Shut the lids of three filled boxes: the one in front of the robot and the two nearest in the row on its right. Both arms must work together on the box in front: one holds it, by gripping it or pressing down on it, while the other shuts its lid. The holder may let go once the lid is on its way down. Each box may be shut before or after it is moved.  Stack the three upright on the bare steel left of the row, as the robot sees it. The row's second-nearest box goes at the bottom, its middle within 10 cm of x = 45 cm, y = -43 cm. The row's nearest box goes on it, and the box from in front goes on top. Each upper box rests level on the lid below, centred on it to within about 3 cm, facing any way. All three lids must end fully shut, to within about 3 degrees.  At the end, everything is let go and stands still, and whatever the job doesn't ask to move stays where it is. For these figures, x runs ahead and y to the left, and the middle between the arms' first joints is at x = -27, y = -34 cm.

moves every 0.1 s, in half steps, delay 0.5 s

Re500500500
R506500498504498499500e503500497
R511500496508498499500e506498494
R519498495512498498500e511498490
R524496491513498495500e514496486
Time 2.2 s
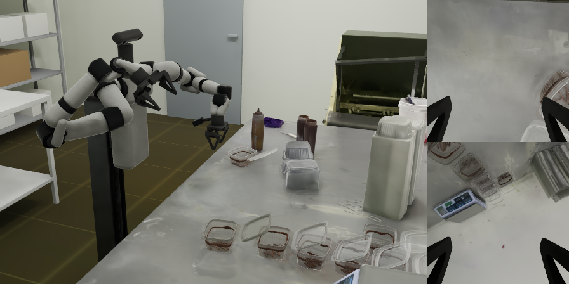C520 R468609639575561476556459572089e367636637 L508685739499600499533501594089e472627815

R530496489515496495500e515496484
R534496488519496495500e519494482
R539496486521498494500e522492479
R545498484522498496500e523492477
R549500482524498496500e527490475
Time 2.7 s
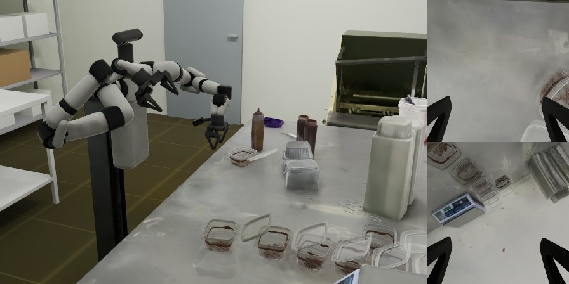C520 R470609639576562480555455571089e368636636 L508685739499600499533501594089e472627815

R553502481524498496500e529490475
R555506482525498497500e529488475
R559508481527500499500e531486474
R561512480527502499500e532484476
R564518477525502499500e532484476
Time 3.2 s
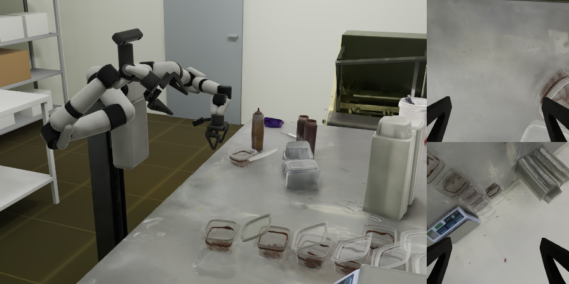C520 R479610636578562494551441563089e373635632 L508685739499600499533501594089e472627815

R564522477526504501500e532480476
R564528477526506501500e532478478
R564534477523508504500e530478478
R561544476522508507500e531476480
R557544475519510506500e529474481
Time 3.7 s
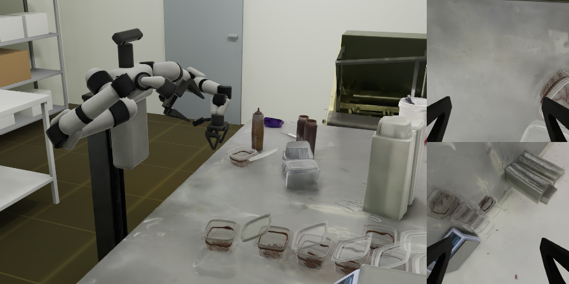C520 R493614632578561510551427547089e380632626 L508685739499600499533501594089e472627815

R554552472517512507500e526474484
R547562472516514509500e526472484
R540564470514516510500e523470487
R533568469510516511500e521470488
R524574468507516512500e520470491
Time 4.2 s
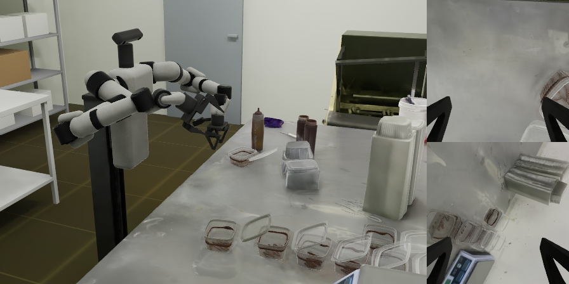C520 R509625627576562521556422526089e388628621 L508685739499600499533501594089e472627815

R516574467504518511500e516468492
R507574466502518512500e512468493
R495578463500518513500e511468496
R488576460498518513500e509470497
R479574459494518513500e508470497
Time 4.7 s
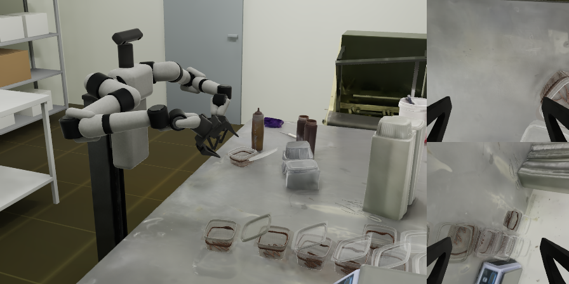C520 R519644621572566522566426507089e394621617 L508685739499600499533501594089e472627815

R472570459494518513500e506470500
R465566462493516511500e504470501
R460562459491514512500e503472501
R458556460490514512500e501474502
R456550461489514510500e499476503
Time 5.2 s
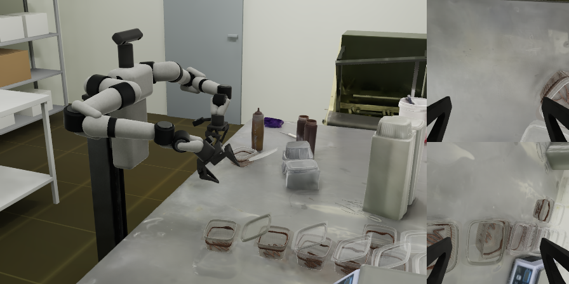C520 R518665614566574514575434494089e397615616 L508685739499600499533501594089e472627815

R455540465490512508500e499476503
R454536466490510508500e497478503
R454532468490508508500e497480503
R459526470490508508500e497482503
R465522474492506507500e499486503
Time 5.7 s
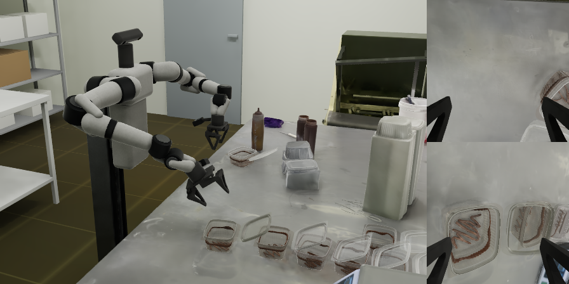C520 R508684607557582503582444487089e397609616 L508685739499600499533501594089e472627815

R473514478492504503500e499488503
R481508482494504502500e499490503
R486504486e498494501
R496498489e500498500
R497500492
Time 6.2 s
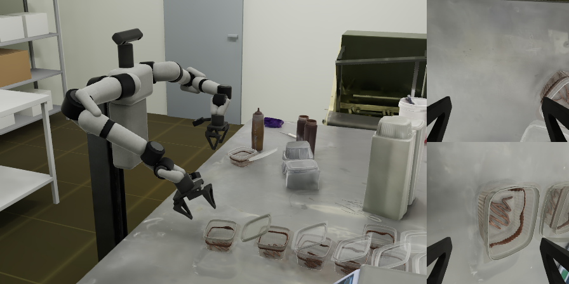C520 R497694601550586495585449484089e397604617 L508685739499600499533501594089e472627815

R496504495
R496504495
R497502497
hold
hold
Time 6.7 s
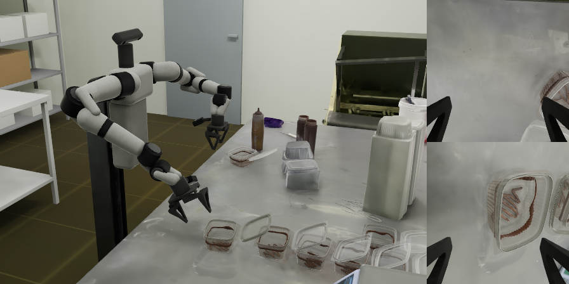C520 R494695599549587492585450483089e396603617 L508685739499600499533501594089e472627815

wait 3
R509520495498502501492
R518538491497504499492
R530558495500504500485
R533568503503502501485
R531554504504500501485
R524540506504500501485
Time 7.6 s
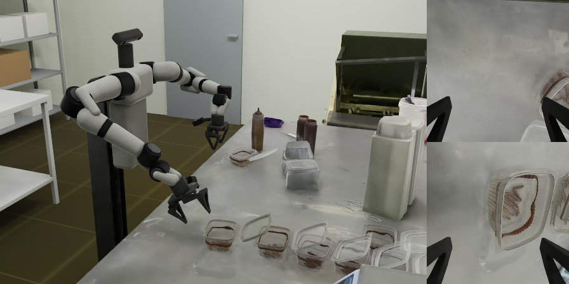C520 R493696598549587490585450483088e397604617 L508685739499600499533501594089e472627815

R515518505502498499485
R508504504502498499485
R504500505502498499485
R503500503502500499485
R501500504502500499485
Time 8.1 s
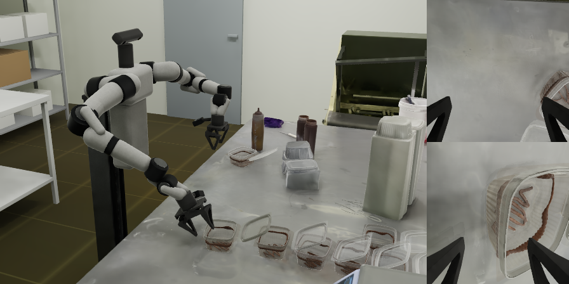C520 R499708595549587488585450482060e400618617 L508685739499600499533501594089e472627815

R501500504503500501485
R501500504501500502485
R501500504500500500487
R501500502500500500490
R500500500500500500493
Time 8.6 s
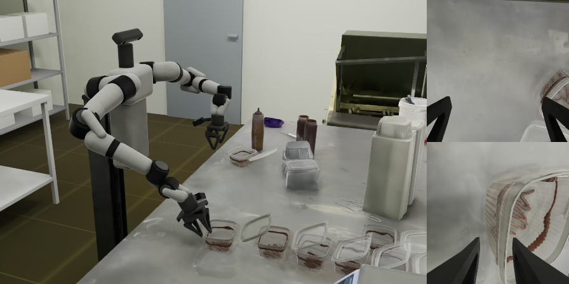C520 R500709595549586488585450482030e401621618 L508685739499600499533501594089e472627815

R500498500500500500495
R501498502500500500495
hold
hold
hold
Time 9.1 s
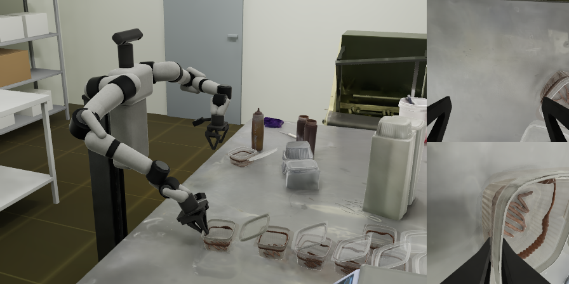C520 R500709595549587488585450482008e401621618 L508685739499600499533501594089e472628815

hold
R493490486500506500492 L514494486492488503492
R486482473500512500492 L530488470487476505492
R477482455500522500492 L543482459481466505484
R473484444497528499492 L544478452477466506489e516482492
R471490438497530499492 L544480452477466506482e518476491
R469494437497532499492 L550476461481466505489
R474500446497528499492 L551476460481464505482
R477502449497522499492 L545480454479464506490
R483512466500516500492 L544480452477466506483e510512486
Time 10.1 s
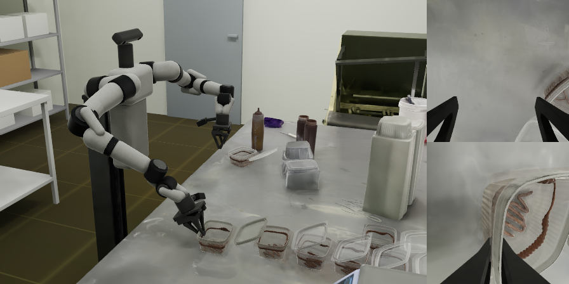C520 R497708590546587484583451472008e400618617 L514683734497599489517511598072e473630814

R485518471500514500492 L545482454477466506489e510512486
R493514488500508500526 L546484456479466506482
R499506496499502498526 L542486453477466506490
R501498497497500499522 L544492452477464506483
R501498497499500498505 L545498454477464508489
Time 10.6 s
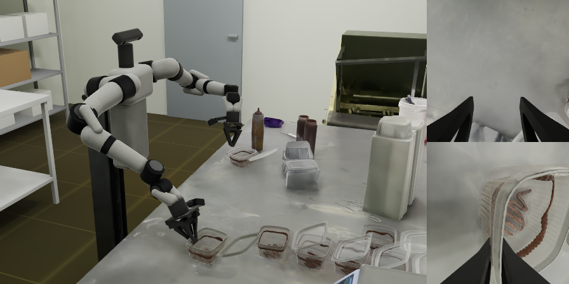C520 R491707577542587474574450455008e399617617 L525679723498596471486528595043e476630811

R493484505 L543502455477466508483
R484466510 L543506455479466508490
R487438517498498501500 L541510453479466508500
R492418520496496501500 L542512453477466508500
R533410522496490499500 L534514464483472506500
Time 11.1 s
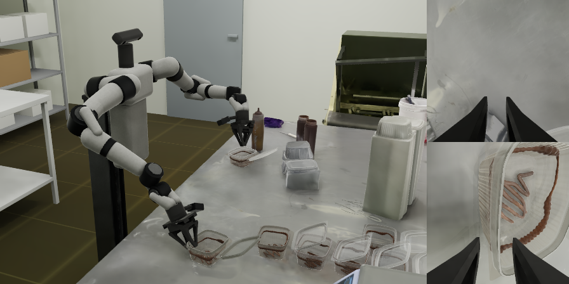C520 R489709575541587472572450452033e399617617 L536675712504589454457543579014e477636806

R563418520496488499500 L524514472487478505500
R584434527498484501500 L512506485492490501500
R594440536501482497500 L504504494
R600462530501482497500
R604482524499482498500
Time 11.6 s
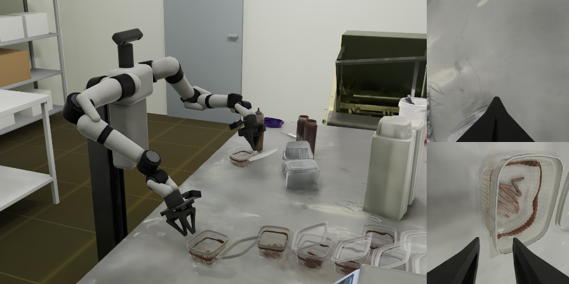C520 R488698580542587473573451453033e398608617 L547677702514580441434552554000e478646798

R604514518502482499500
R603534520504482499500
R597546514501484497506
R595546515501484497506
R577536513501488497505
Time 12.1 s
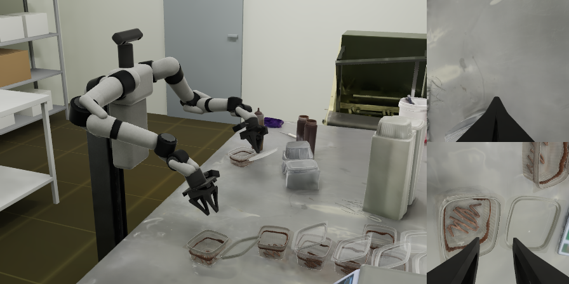C520 R508684585544587477579450463033e403612617 L549678699517577439430553547000e477649795

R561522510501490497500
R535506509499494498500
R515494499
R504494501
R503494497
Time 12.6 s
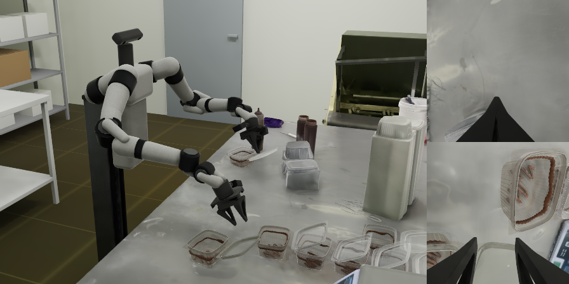C520 R529695587547587484583451473038e421630622 L549678699518577439430553547000e477649795

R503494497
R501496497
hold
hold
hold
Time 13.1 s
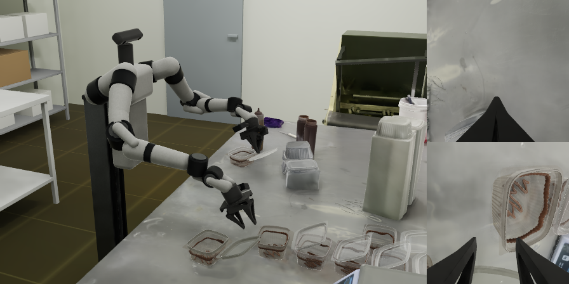C520 R535698588548587486583451476039e428633625 L549678699518577439430553547000e477649795

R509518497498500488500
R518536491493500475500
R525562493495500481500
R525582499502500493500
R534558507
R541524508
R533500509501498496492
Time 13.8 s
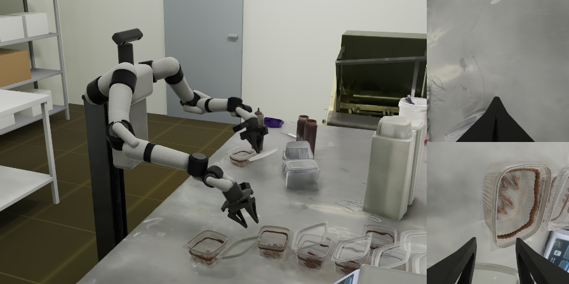C520 R538696586554582482579443478039e429633626 L549678699518577439430553547000e477649795

R520496514501498497492
R506500511502498499485
R499502503502498499485
R499504503502500499485
R497504503502500499488
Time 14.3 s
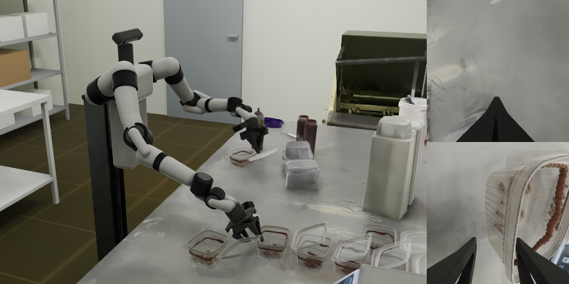C520 R542710583558579481576439477038e441638634 L549678699518577439430553547000e477649795

R498502501500500500490
R497502499500500500493
R497502499500500500495
R501500502500500500495
hold
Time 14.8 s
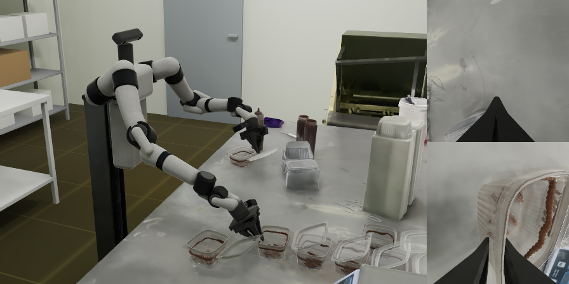C520 R545709585559579482576438478011e443637635 L549678699518577439430553547000e477649795

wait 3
R498486507 L514510486494488502500
R497470514 L529520475487478505500
R497458522500494500492 L536530464482470509500
R496456525498492501492 L539530460482466509500
R500466540498484501492 L539528456479466508500
R506478557501476502492 L541526455479466508500
R508488563501470502492 L543530459479466508500
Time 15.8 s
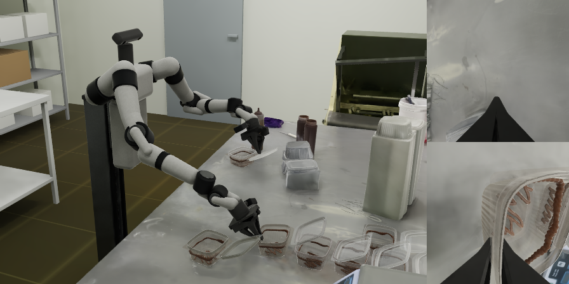C520 R545708587559579482575438477008e441637634 L551679698520575438428555542000e477651793

R512488568500466500492 L539528456479466508500
R515486571498466501492 L540530458479466508500
R520480572497466499492 L539530456479466508500
R523476570499466498492 L540526458477466508500
R521478571499466498492 L541524460477466508500
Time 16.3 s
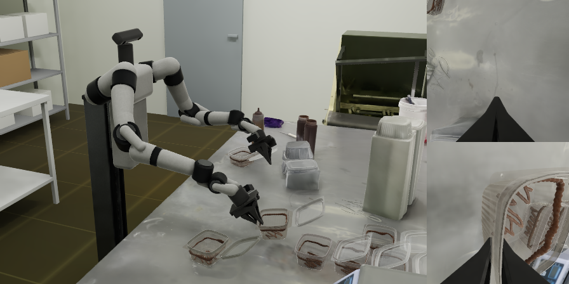C520 R545700597561579490578438488008e433636629 L562686688535566434417554510000e476660780

R522480577499466498492 L544520463481470507500
R518486574498466501492 L539518460486476507500
R519484570498468501492 L541506455491486503500
R521482571499468498492 L548494451495496498500
R519482563499472498492 L546492451
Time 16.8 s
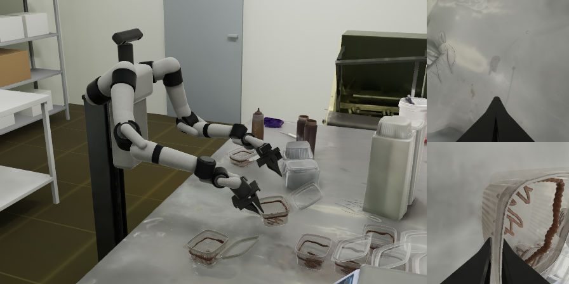C520 R547698614561579507578439510008e434634629 L572694678551557435416548476000e475665762

R515486554500476500492 L542492457
R510486528499486498492 L526486471
R509488512499494498492 L512482485
R505492502 L506486498
R504492501 L503494501
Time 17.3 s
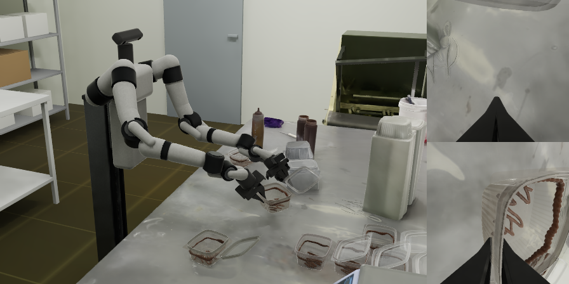C520 R551696632556579523573439531008e440633631 L581701669557554438418542461000e479659745

R504492499 L503498503
R504492499
R504494499
R502496499
hold
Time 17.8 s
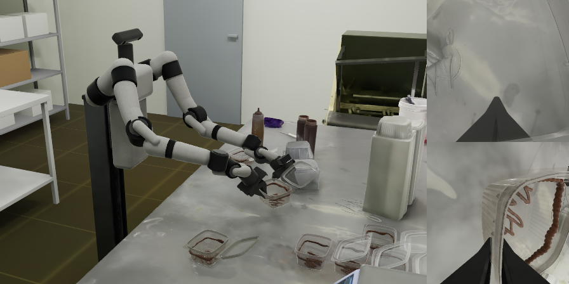C520 R552696638554579528570439537008e443633633 L586700664558553438419543461000e484651738

hold
hold
R502520499498500505492
R499540498493500511492
R498560501491500516492
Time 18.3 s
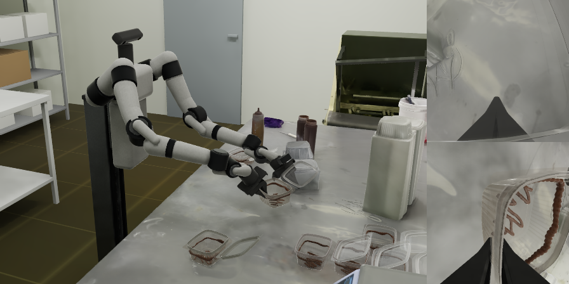C520 R552695637554579528570439537008e444632634 L586699664558553438419543461000e484651738

R499568503492500518492
R502552506494500513492 L494480494
R504534516500498506492 L486462486
R505512513 L470444470
R500508513 L457444463
R498504507 L441454455
R498504505 L433470456
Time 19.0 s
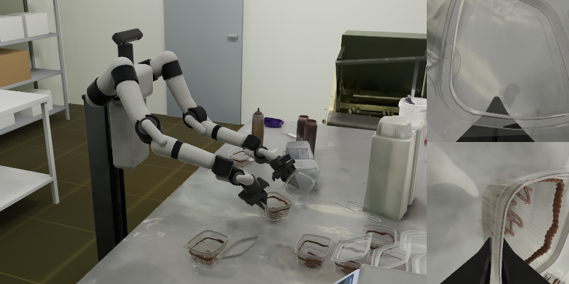C520 R551707634545586522577450540008e450633640 L586699664558553438419543460000e484652738

R496504501 L438490465
R498504501 L449500472
R497504499 L465504481
R499502496 L474504486
R497502499500500500526 L480504490
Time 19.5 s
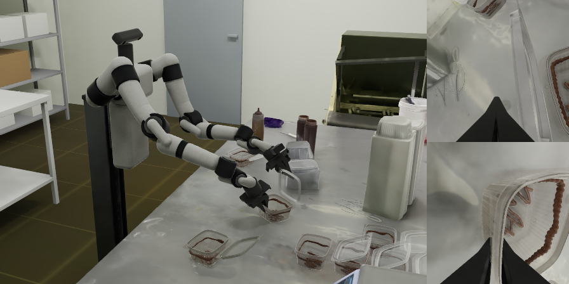C520 R552709636544587522577450541008e455632644 L577686656559552438420545460000e479657740

R498502501500500500526 L485502493
R500502500500500500522 L490502495
R499502498500500500505 L492502495
R487472492 L492500495
R471448489 L492500495
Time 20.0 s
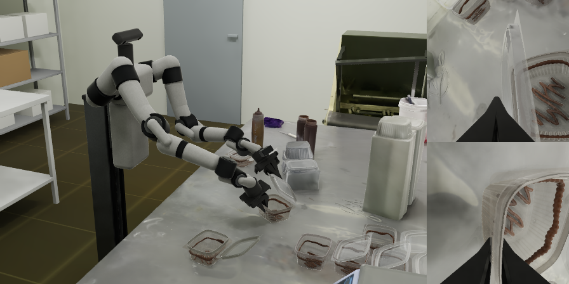C520 R552709636544587523577450541010e455632644 L567686651558553438419543461000e475661740

R453422453496506501500 L478510487
R447406424493512498500 L465522481
R432424423494522500500 L455540476
R423448424496536501500 L456550478
R415462418497540503500 L463556481
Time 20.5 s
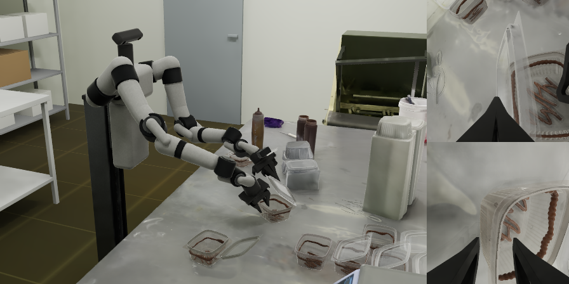C520 R550708640543586526576450541033e451631640 L565687650558553438419543461000e474662740

R414466416497540503500 L465556481
R417470417498540501500 L481542488
R419474423498540501500 L491528493
R419484423498540501500 L495516498
R420492425498540501500 L496514501
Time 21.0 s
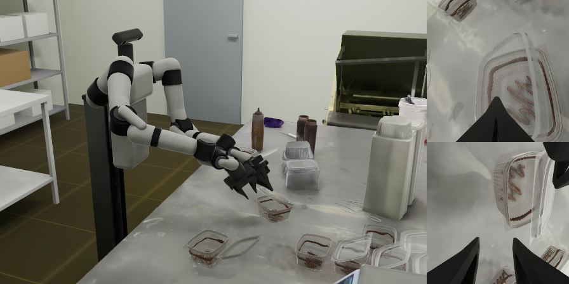C520 R537689626548586516581449528033e429618623 L557695646558553439419543460000e470664738

R420504425497540499505 L496508501
R418516427498540501505 L497506503
R417530430501540502500 L497482503
R420536431500538500500 L497460503
R420542431500538500500 L504442535
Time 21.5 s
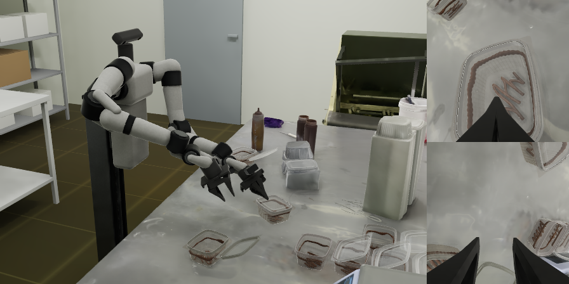C520 R517683608550587499587450499033e410605618 L554701643559552438419543460000e468665736

R418548432501540502500 L509438565
R429542439499536503500 L517452600
R435536443498530501500 L516468609
R463520469500516500500 L515474612
R484510486498506501500 L514472610
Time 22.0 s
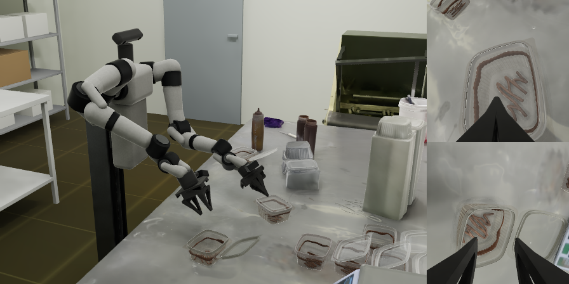C520 R498688590547586482581449470037e401599619 L554696644558553438419543460000e468666739

R499500496 L508478586
L505486566
L498498530
L495502508
L496504499
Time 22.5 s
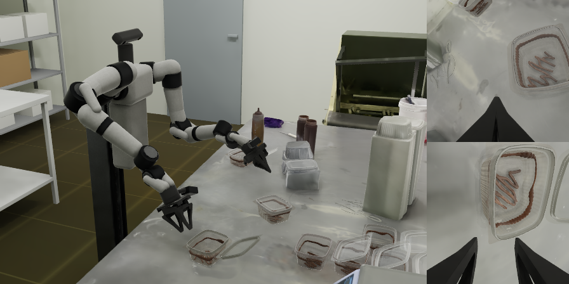C520 R485696579542587472572450452037e399600619 L558682667559552438420544460000e468669755

L496504499
L496504499
L496504499
L498504501
hold
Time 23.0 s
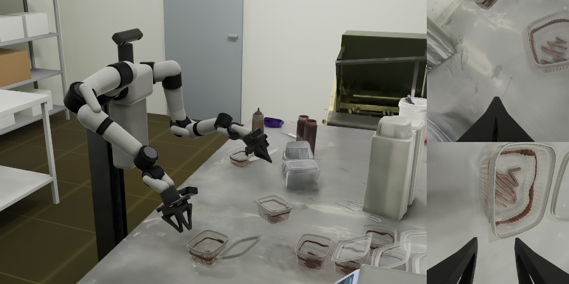C520 R485696578542586471572450452037e399600619 L560679678559552439420545460000e468670764

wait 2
R512514515
R522528530
R534550530
R537568521
R528560501
R521542492
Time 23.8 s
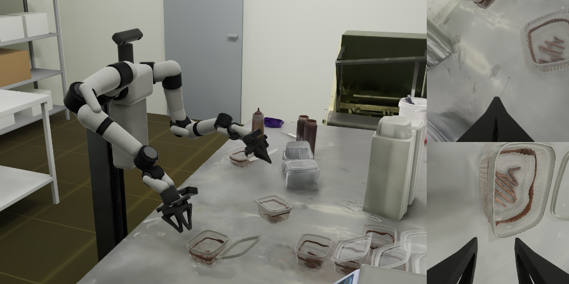C520 R484696578541586471571449452037e400601619 L560680678558553438419543461000e468670764

R514520497502500499492
R506508500503500501492
R504502505503498501485
R503500503502498499485
R504498501502498499485
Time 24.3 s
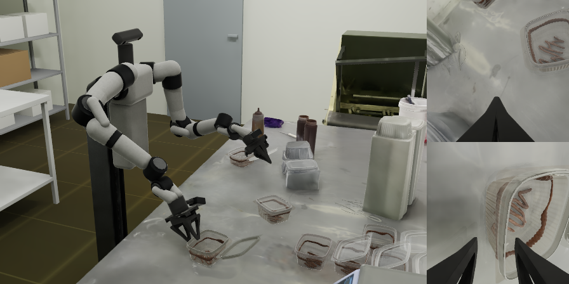C520 R491708581541586471571449452037e405610618 L560680678558553438419543461000e468670764

R503498501500500500489
R500500500500500500492
R501502502500500500493
R500502500500500500495
R501502502500500500495
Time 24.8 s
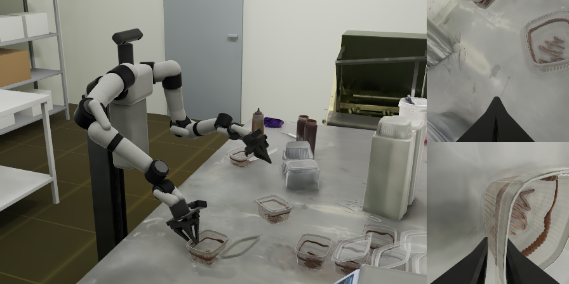C520 R492709580541586471571450452014e406612618 L560680678558553438419543461000e468670764

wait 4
R505480507500496500492
R509460512501492502492
R521424516500484500492
R527394509497482499492
R542394523497478497492
R556408537497474497492
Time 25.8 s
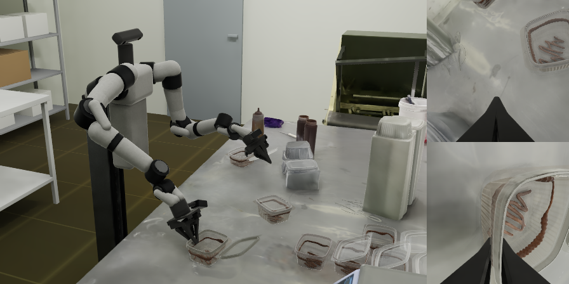C520 R492709581541586471572450452008e406612618 L560680678558553438419543461000e468670764

R563442550499466498492
R568462558499462498492
R577478566499462498492
R580488567500462500492
R585492569500460500492 L517508494
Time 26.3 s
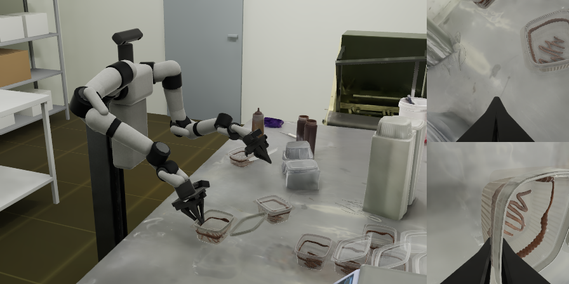C520 R498692587544587477578451462008e404603618 L560680678558553438419543461000e468670764

R585492571499460498492 L534516488
R586490573501462497492 L560524478
R584490574501462497492 L578516463
R584488574499462498492 L581512460
R585488576499460498492 L571506455
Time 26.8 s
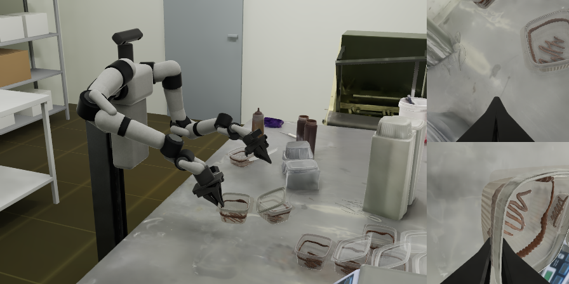C520 R515687603548587493587451490008e410607618 L560680678558553438419543461000e468670763

R587488575501460497492 L556496448
R585488576502462499492 L547490449
R570488564500470500492 L540486452
R558486555499476498492 L537488457
R532486529499486498492 L523486470
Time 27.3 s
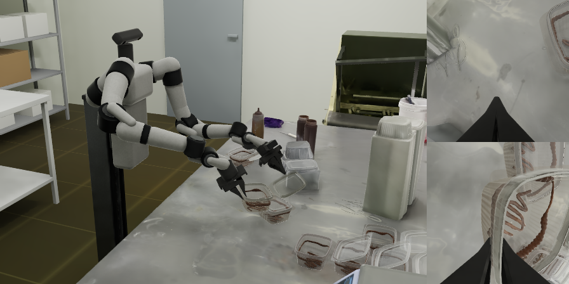C520 R534688621548587509585451519008e424617622 L575690674557555439418542461000e475664754

R513488506 L508482482
R501492496 L503482490
R501492496 L502488493
R501492496 L502488493
R501492496 L502488493
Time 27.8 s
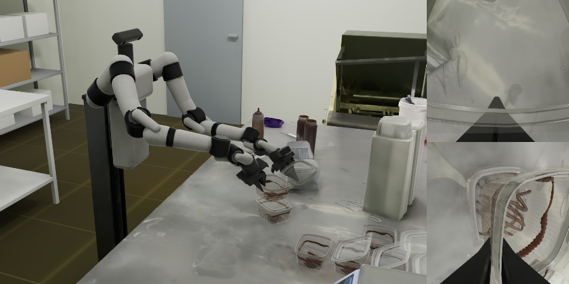C520 R550688636544587522577451540008e443624631 L585693665557555439418541461000e483654743

R501492497 L502490495
R499496498 L501492496
L501494496
L501496497
hold
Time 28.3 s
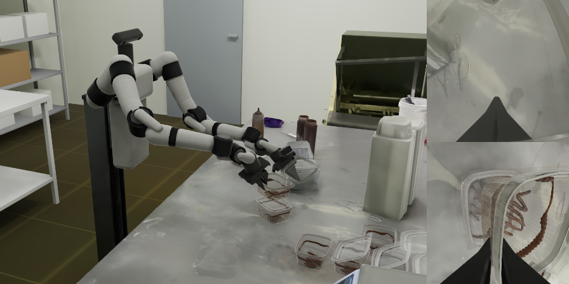C520 R551687637544587523577451541008e444624632 L586692664557554439418542460000e484653741

hold
hold
hold
hold
R501522496
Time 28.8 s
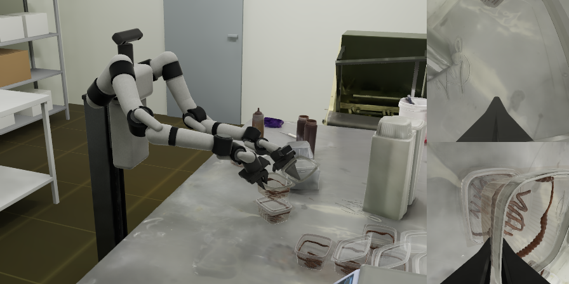C520 R551686636544587522577451541008e444623632 L586691664558553438419542460000e484653741

R501544491 L501500497
R501550491 L498482494
R502544506 L493468492
R503520509 L484446486
R503508508 L474440482
R499506504 L461444476
R499506504 L453458475
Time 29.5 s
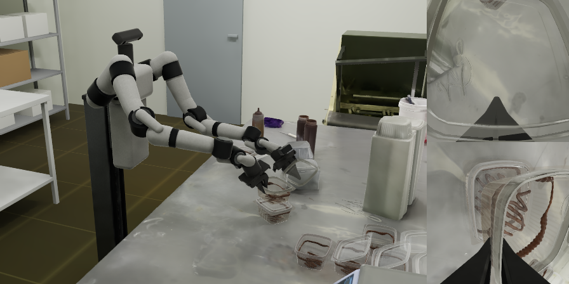C520 R551690633544587521577451542008e446624633 L586689663558553438419543460000e484652741

R499506503 L440482471
R499506503 L435492466
R498506501 L445502471
R498506501 L456504478
R498504501 L467508486
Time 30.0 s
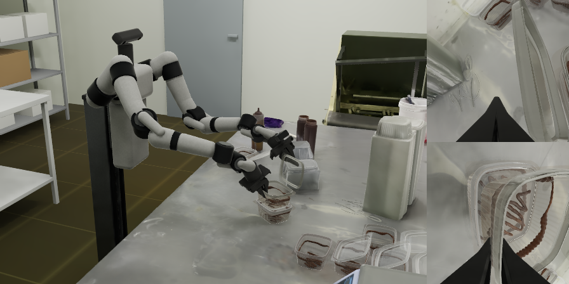C520 R551693634544587522577451541008e447626635 L581673657559551438420545460000e483653741

L472512489
R498504501500500500526 L482516496
R498504501500500500526 L487514498
R499502498500500500522 L489510500
R503494497500500500505 L489510500
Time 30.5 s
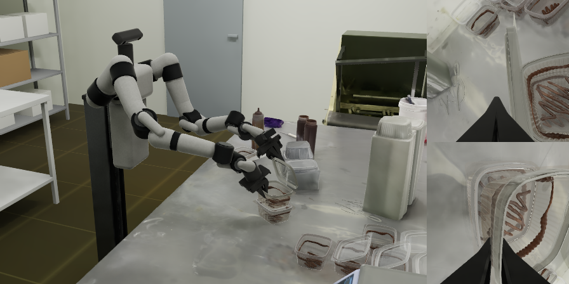C520 R551693634544587522577450541008e447626635 L568670649558552438419544461000e480656740

R490464491 L491510499
R476434485 L491512499
R464412464501504497500 L478522493
R457412447501510497500 L465534487
R467440457510520498500 L453550481
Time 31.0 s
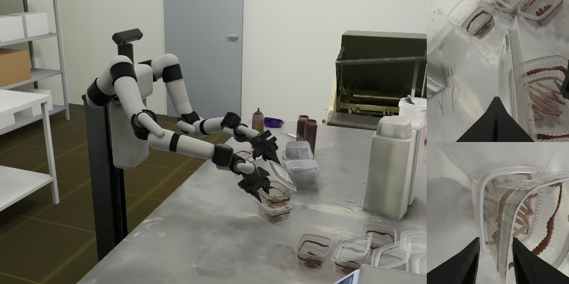C520 R550696634543587522577451541033e446626634 L565671648558552438419543461000e478658739

R482466473518528498500 L455558482
R488482483524532496494 L462562484
R486488490526530497494 L467566486
R486488486526530497493 L481552494
R487484477524532496500 L489540498
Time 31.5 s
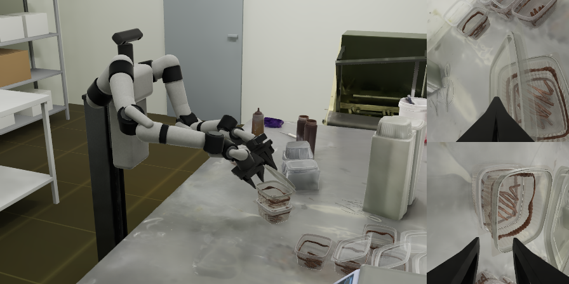C520 R544680631546585524577448537033e436620626 L560674645558552438419544461000e476660739

R487482481524532496495 L496522501
R488484483524532496500 L494518502
R489484481524532496495 L495514504
R489484481526532495500 L495510504
R487486481526530497495 L496486506
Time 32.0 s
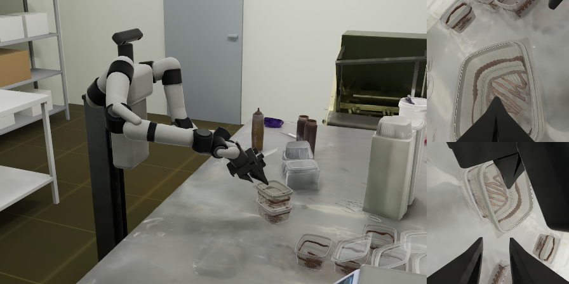C520 R542673627556578528580441504026e427617622 L553685641558552438419543461000e470663737

R487486481525530497500 L496462508
R488482479524532496494 L489452540506506500514
R489480481524532496500 L484456578514512497506
R489482481524532496495 L483482612522514496507
R491482480524532496500 L481498624525514497500
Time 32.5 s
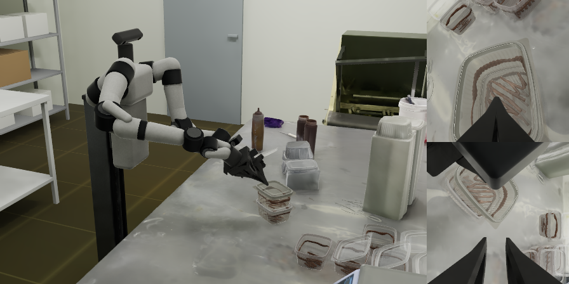C520 R540668624567569528574440469018e420615619 L553685641558552438419543460000e470663738

R489482481526532495500 L477500623524514496505
R490480478526532495500 L476496621524514496505
R490480478524532496500 L474496622525516497506
R490480478524532496500 L477494623522516496500
R489480481524532496495 L479496625522514496505
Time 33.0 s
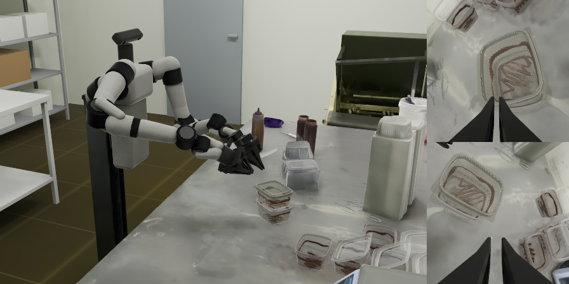C520 R538664620576560523560448439010e414612618 L549675656554556438417547470004e474664753

R490480478524532496495 L472504623525516497500
R493488486514518497500 L467512620525518499506
R497494492504506499500 L470512622525518497505
R499500496 L463522620525518499506
R501496497 L475512637530518495500e505230600
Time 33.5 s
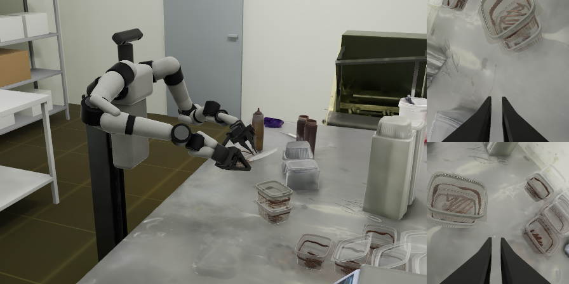C520 R536659616584552514537463415006e410609617 L544671685550564442418556490011e475657783

R501496497 L493500651530512489506e473264565
R501496497 L489510646526510490505
L477530630522510496507
L477536625521510499505
L477548625521510499507
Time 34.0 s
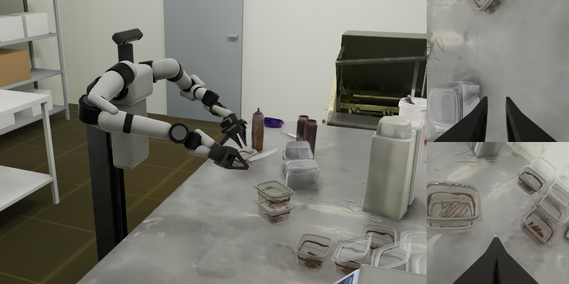C520 R534657614586550510528470409000e409608617 L535674710541573446418556514018e473630811

L478550621522512496505
L476556617520512497507
L475556613521512499505e484482497
L474556611521512499507e487492500
L484546602518512496505
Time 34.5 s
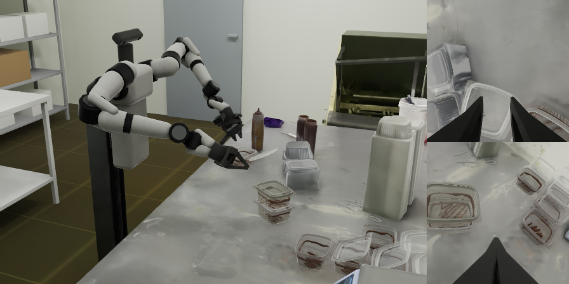C520 R535657613586550509527470409000e409608617 L531678741541579454425557533027e465590818

L491530576512512493505
L484534572513506500500
L487520535507504502500
L494508513
hold
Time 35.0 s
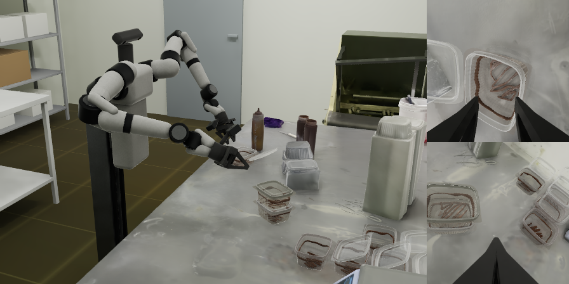C520 R535657613586550509527470409000e409608617 L525692769538585464431552550036e462583817

hold
L510516498500502500500
L521532492500504500500
L528550483
L521558475
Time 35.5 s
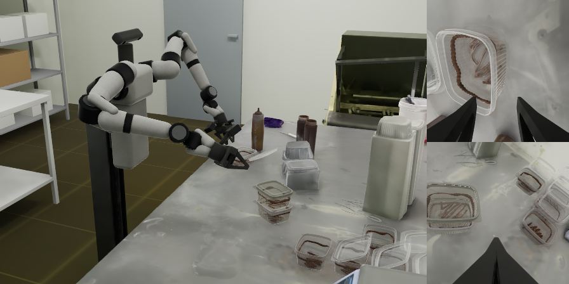C520 R535657613586550509527470409000e409608617 L524696779538586467435550557039e463584817

L515552477
L512538487
L508518493500500500492
L504508501502500499492
L503502503502500499485
L503502503502498499485
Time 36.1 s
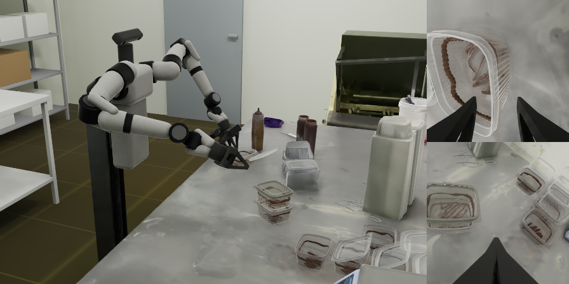C520 R535657613586550509527470409000e409608617 L528705776537586466436551558039e465593819

L503502503502498499485
L503502501502498499489
L500502500500500500491
L498502501501500502493
L497502499501500502495
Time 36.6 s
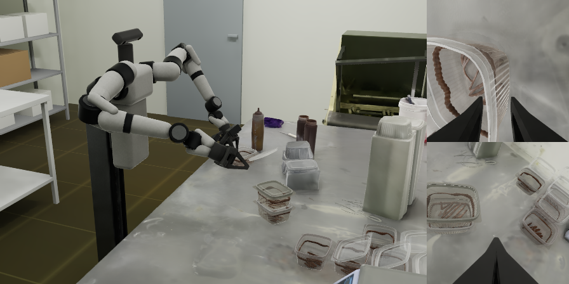C520 R535657613586550509527470409000e409608617 L529708775537586466436551558022e466598819

L498502501500500500495
hold
hold
hold
hold
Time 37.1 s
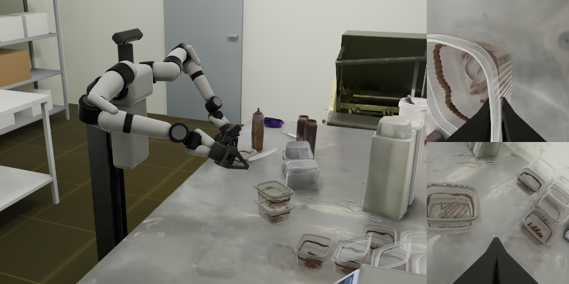C520 R535657613586550509527470409000e409608617 L530709775538586467436550558008e466598819

L501478496
L502456489
L506418481500504500493
L516390479
L520380467501506497493
L519388453501506497493
L518410427499510498493
L524424408499512496493
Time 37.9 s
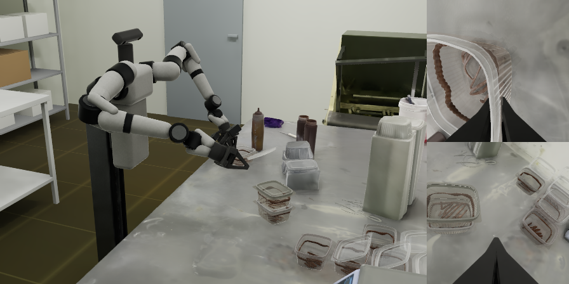C520 R535657613586550509527470409000e409608617 L529705773536587466436550559008e465595819

L526450395499514498493
L524468383497514499493
L525480380497512499493
L521486377496512499493
L519490376496514499493
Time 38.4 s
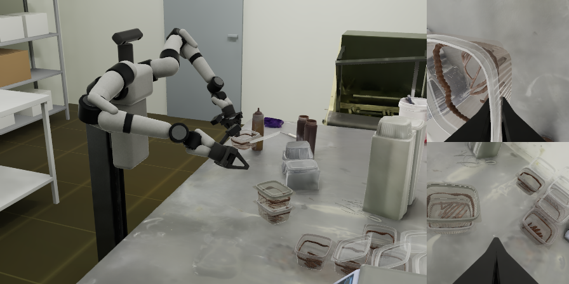C520 R535657613586550509527470409000e409608617 L532681762534587465440549564008e462582817

L520492378496514501493e554608466
L525488380496512501493e556596448
L532474376497512497493
L536464370495514493493
L527478375497514497493
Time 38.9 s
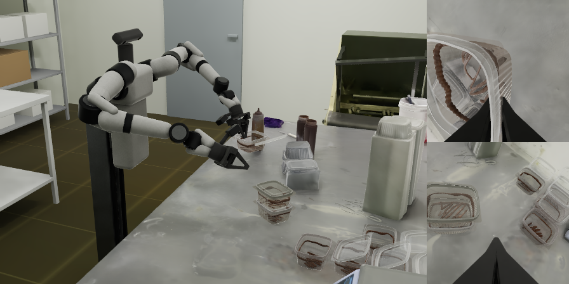C520 R535657613586550509527470409000e409608617 L538675734530587461448549570008e470600817

R514514491 L521482377497514499493
R527526480 L519478372497514499493
R548552468 L522476373497514497493
R562568465 L520476374497516497493
R573568472 L519478376497516499493
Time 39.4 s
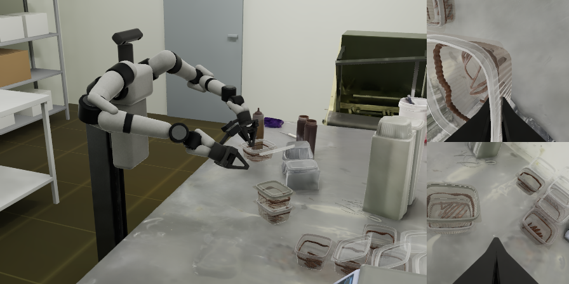C520 R535657613586550509527470409000e409609617 L544674706526587458455549575008e483623804

R579558482 L521478377497516499493
R577532500 L519476376499516498493
R572514512 L517474377499514498493
R569496520 L514472397497512497493
R564492519 L510472417495510498493
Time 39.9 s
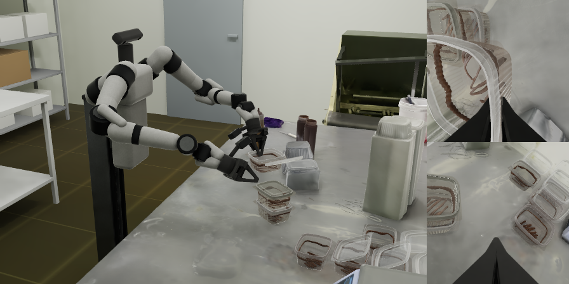C520 R544667604586551507526469409000e418619619 L550673678521587455463549579008e493632779

R538496516 L504480454497506497493
R517494513 L505486483
R505494507 L502488495
R503494503 L506490498
R503496501 L506490498
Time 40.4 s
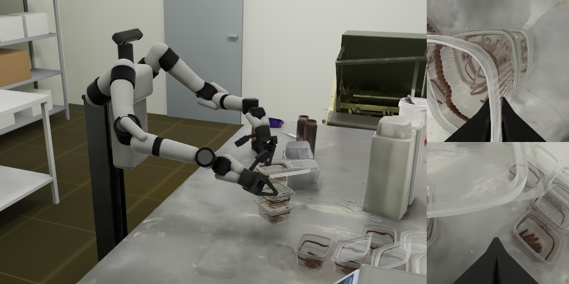C520 R559675601586551508526470408000e435629627 L554672652516587454472549583008e497629752

R503496501 L504490499
R501496504 L504492499
L502496499
hold
hold
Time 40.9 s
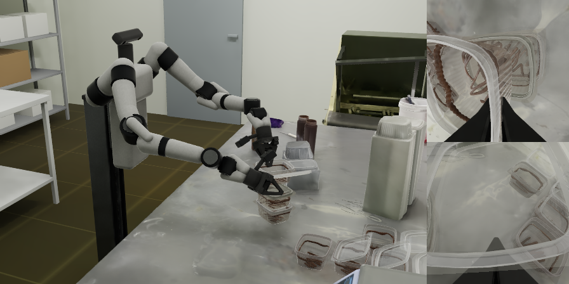C520 R563675603586550509527471408000e439629629 L555671649515587453473549583008e497628747

hold
R497502499 L496522501
R496502499 L494544500
R498482505 L492552503
R500464511 L493554505
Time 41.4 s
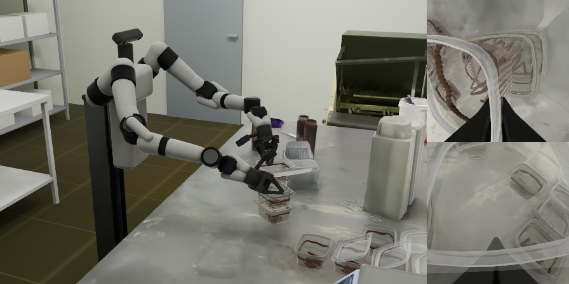C520 R563675603586550509527470408000e439629629 L555670648516587453474550583008e497627747

R499448522 L493526498
R499430528 L494508494
R495428544 L492502495
R492436554 L492502496
R485462565 L495504498
R482476568 L495502498
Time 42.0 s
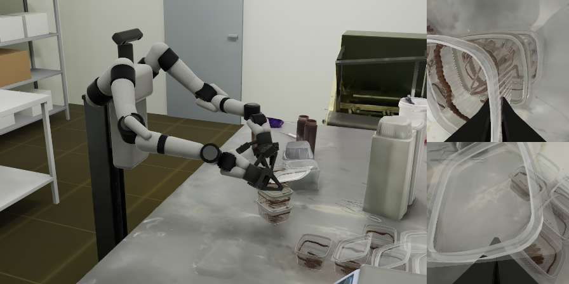C520 R562671605586550510527471408000e437627628 L556678649517587453473550582008e496630747

R483490559 L497502499
R485498548
R486510533
R486516526
R489516517 L500500500500500500527
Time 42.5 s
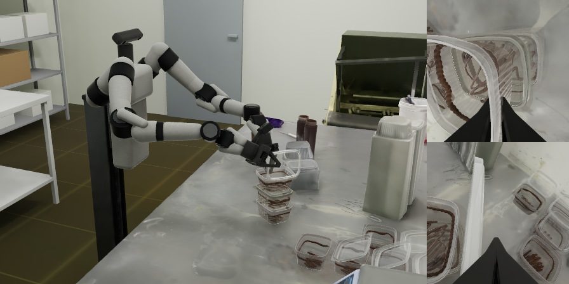C520 R561656618587549509527470409000e432622624 L555678649517586453473550582008e496630747

R492512513 L500500500500500500527
R495512510 L500502500500500500523
R495512510 L500500500500500500505
R495512508 L495472517
R495512510 L491444533
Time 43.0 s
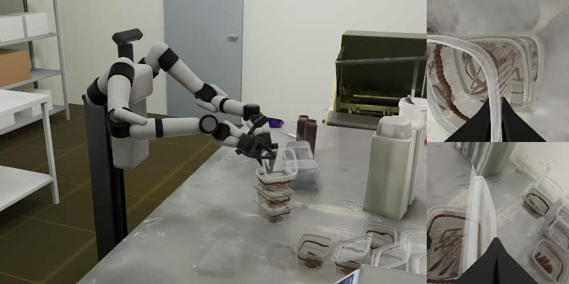C520 R558654628587549509527469409000e429621623 L555678649517586452473550582010e496630747

R489524523 L486424560500498500505
R484536538 L486424586502496499505
R480556550 L477446606502496499518
R481564547 L468472618504496501516
R485562540 L470494611505496502520
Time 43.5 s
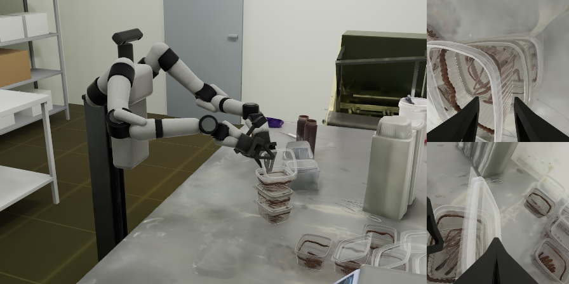C520 R557655630587549509527469409000e429622623 L553674649516586452475551583034e496630750

R489558534 L477500600503496503512e476502592
R497542520 L490500559503496501507e483506553
R500532511 L499504526
R501518504 L499508504
R497518503 L499506503
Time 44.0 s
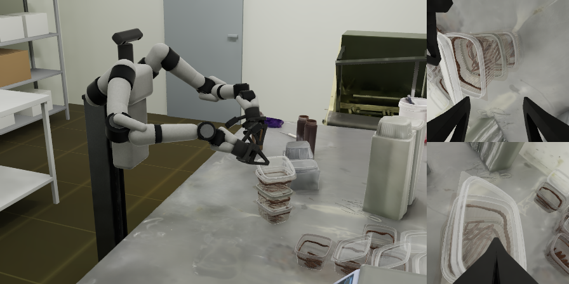C520 R554665637586550508527470409000e427626624 L545658669517586451476552582054e496628773

R494514502 L499504503
R494510502
R495506504
R497500503
R497490503
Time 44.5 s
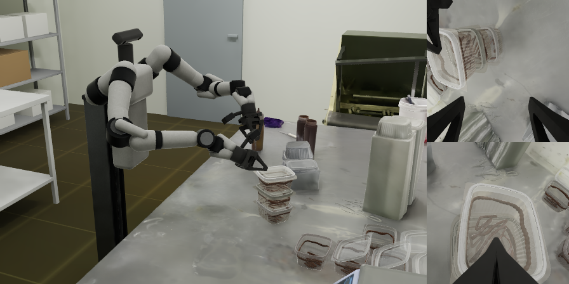C520 R553670641587549509527469409000e428630625 L543658679517586452475551583062e494628783

R499476503e497502499
R498470501e497500497
R500466500
R496488501
R498496501
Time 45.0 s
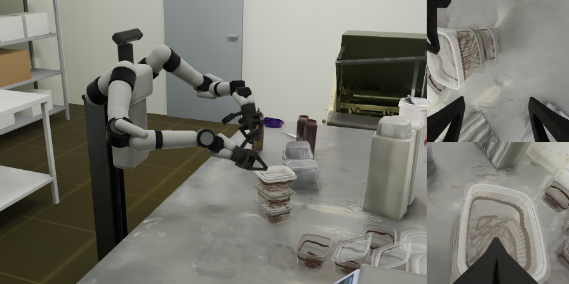C520 R553670642586549509527470409000e427630625 L543658679517586453474550583062e494628783

hold
hold
R484494497501500502511
R470488494501500502511
R446480479500500500529
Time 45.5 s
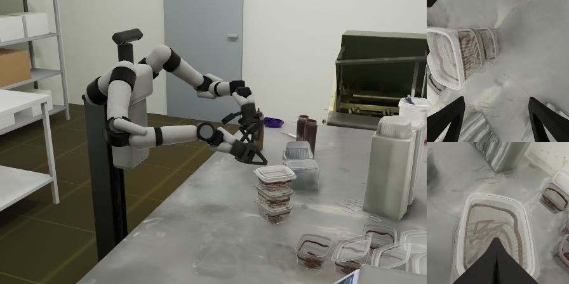C520 R553665642586550509527470409000e427629624 L543658679517586453474550583062e494628783

R428478471498502501522
R418480468498502501534
R421478469498502501523
R437482472498502501524
R451488477499502503513
R474496486500502500507
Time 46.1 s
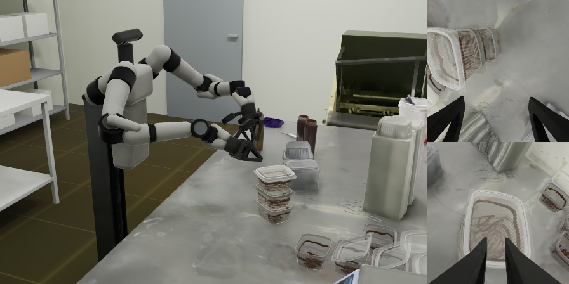C520 R546661641586550510528470409023e421625621 L543658679517586453474550583062e494628783

R490498497
hold
hold
hold
hold
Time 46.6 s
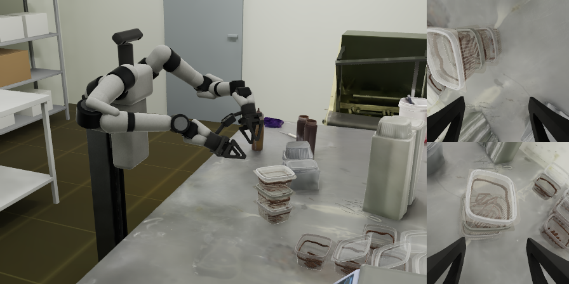C520 R530656635586551509528470409061e407612617 L543658679517586453474550583062e494628783

hold
hold
hold
hold
hold
hold
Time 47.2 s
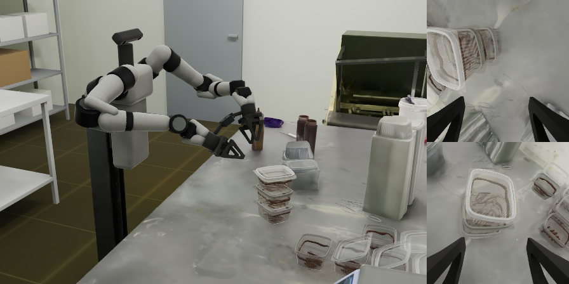C520 R530656635586551509527470409062e406611617 L543658679517586453474550583062e494628783

hold
hold
hold
hold
hold
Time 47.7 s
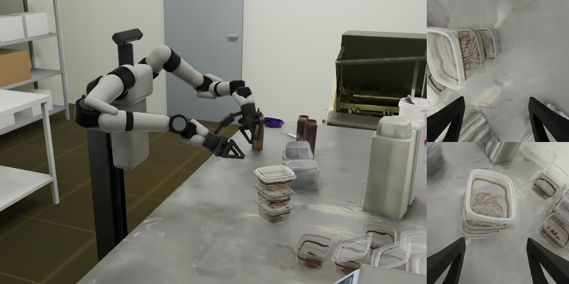C520 R530656635586550509527470409062e406611617 L543658679517586453474550583062e494628783

done
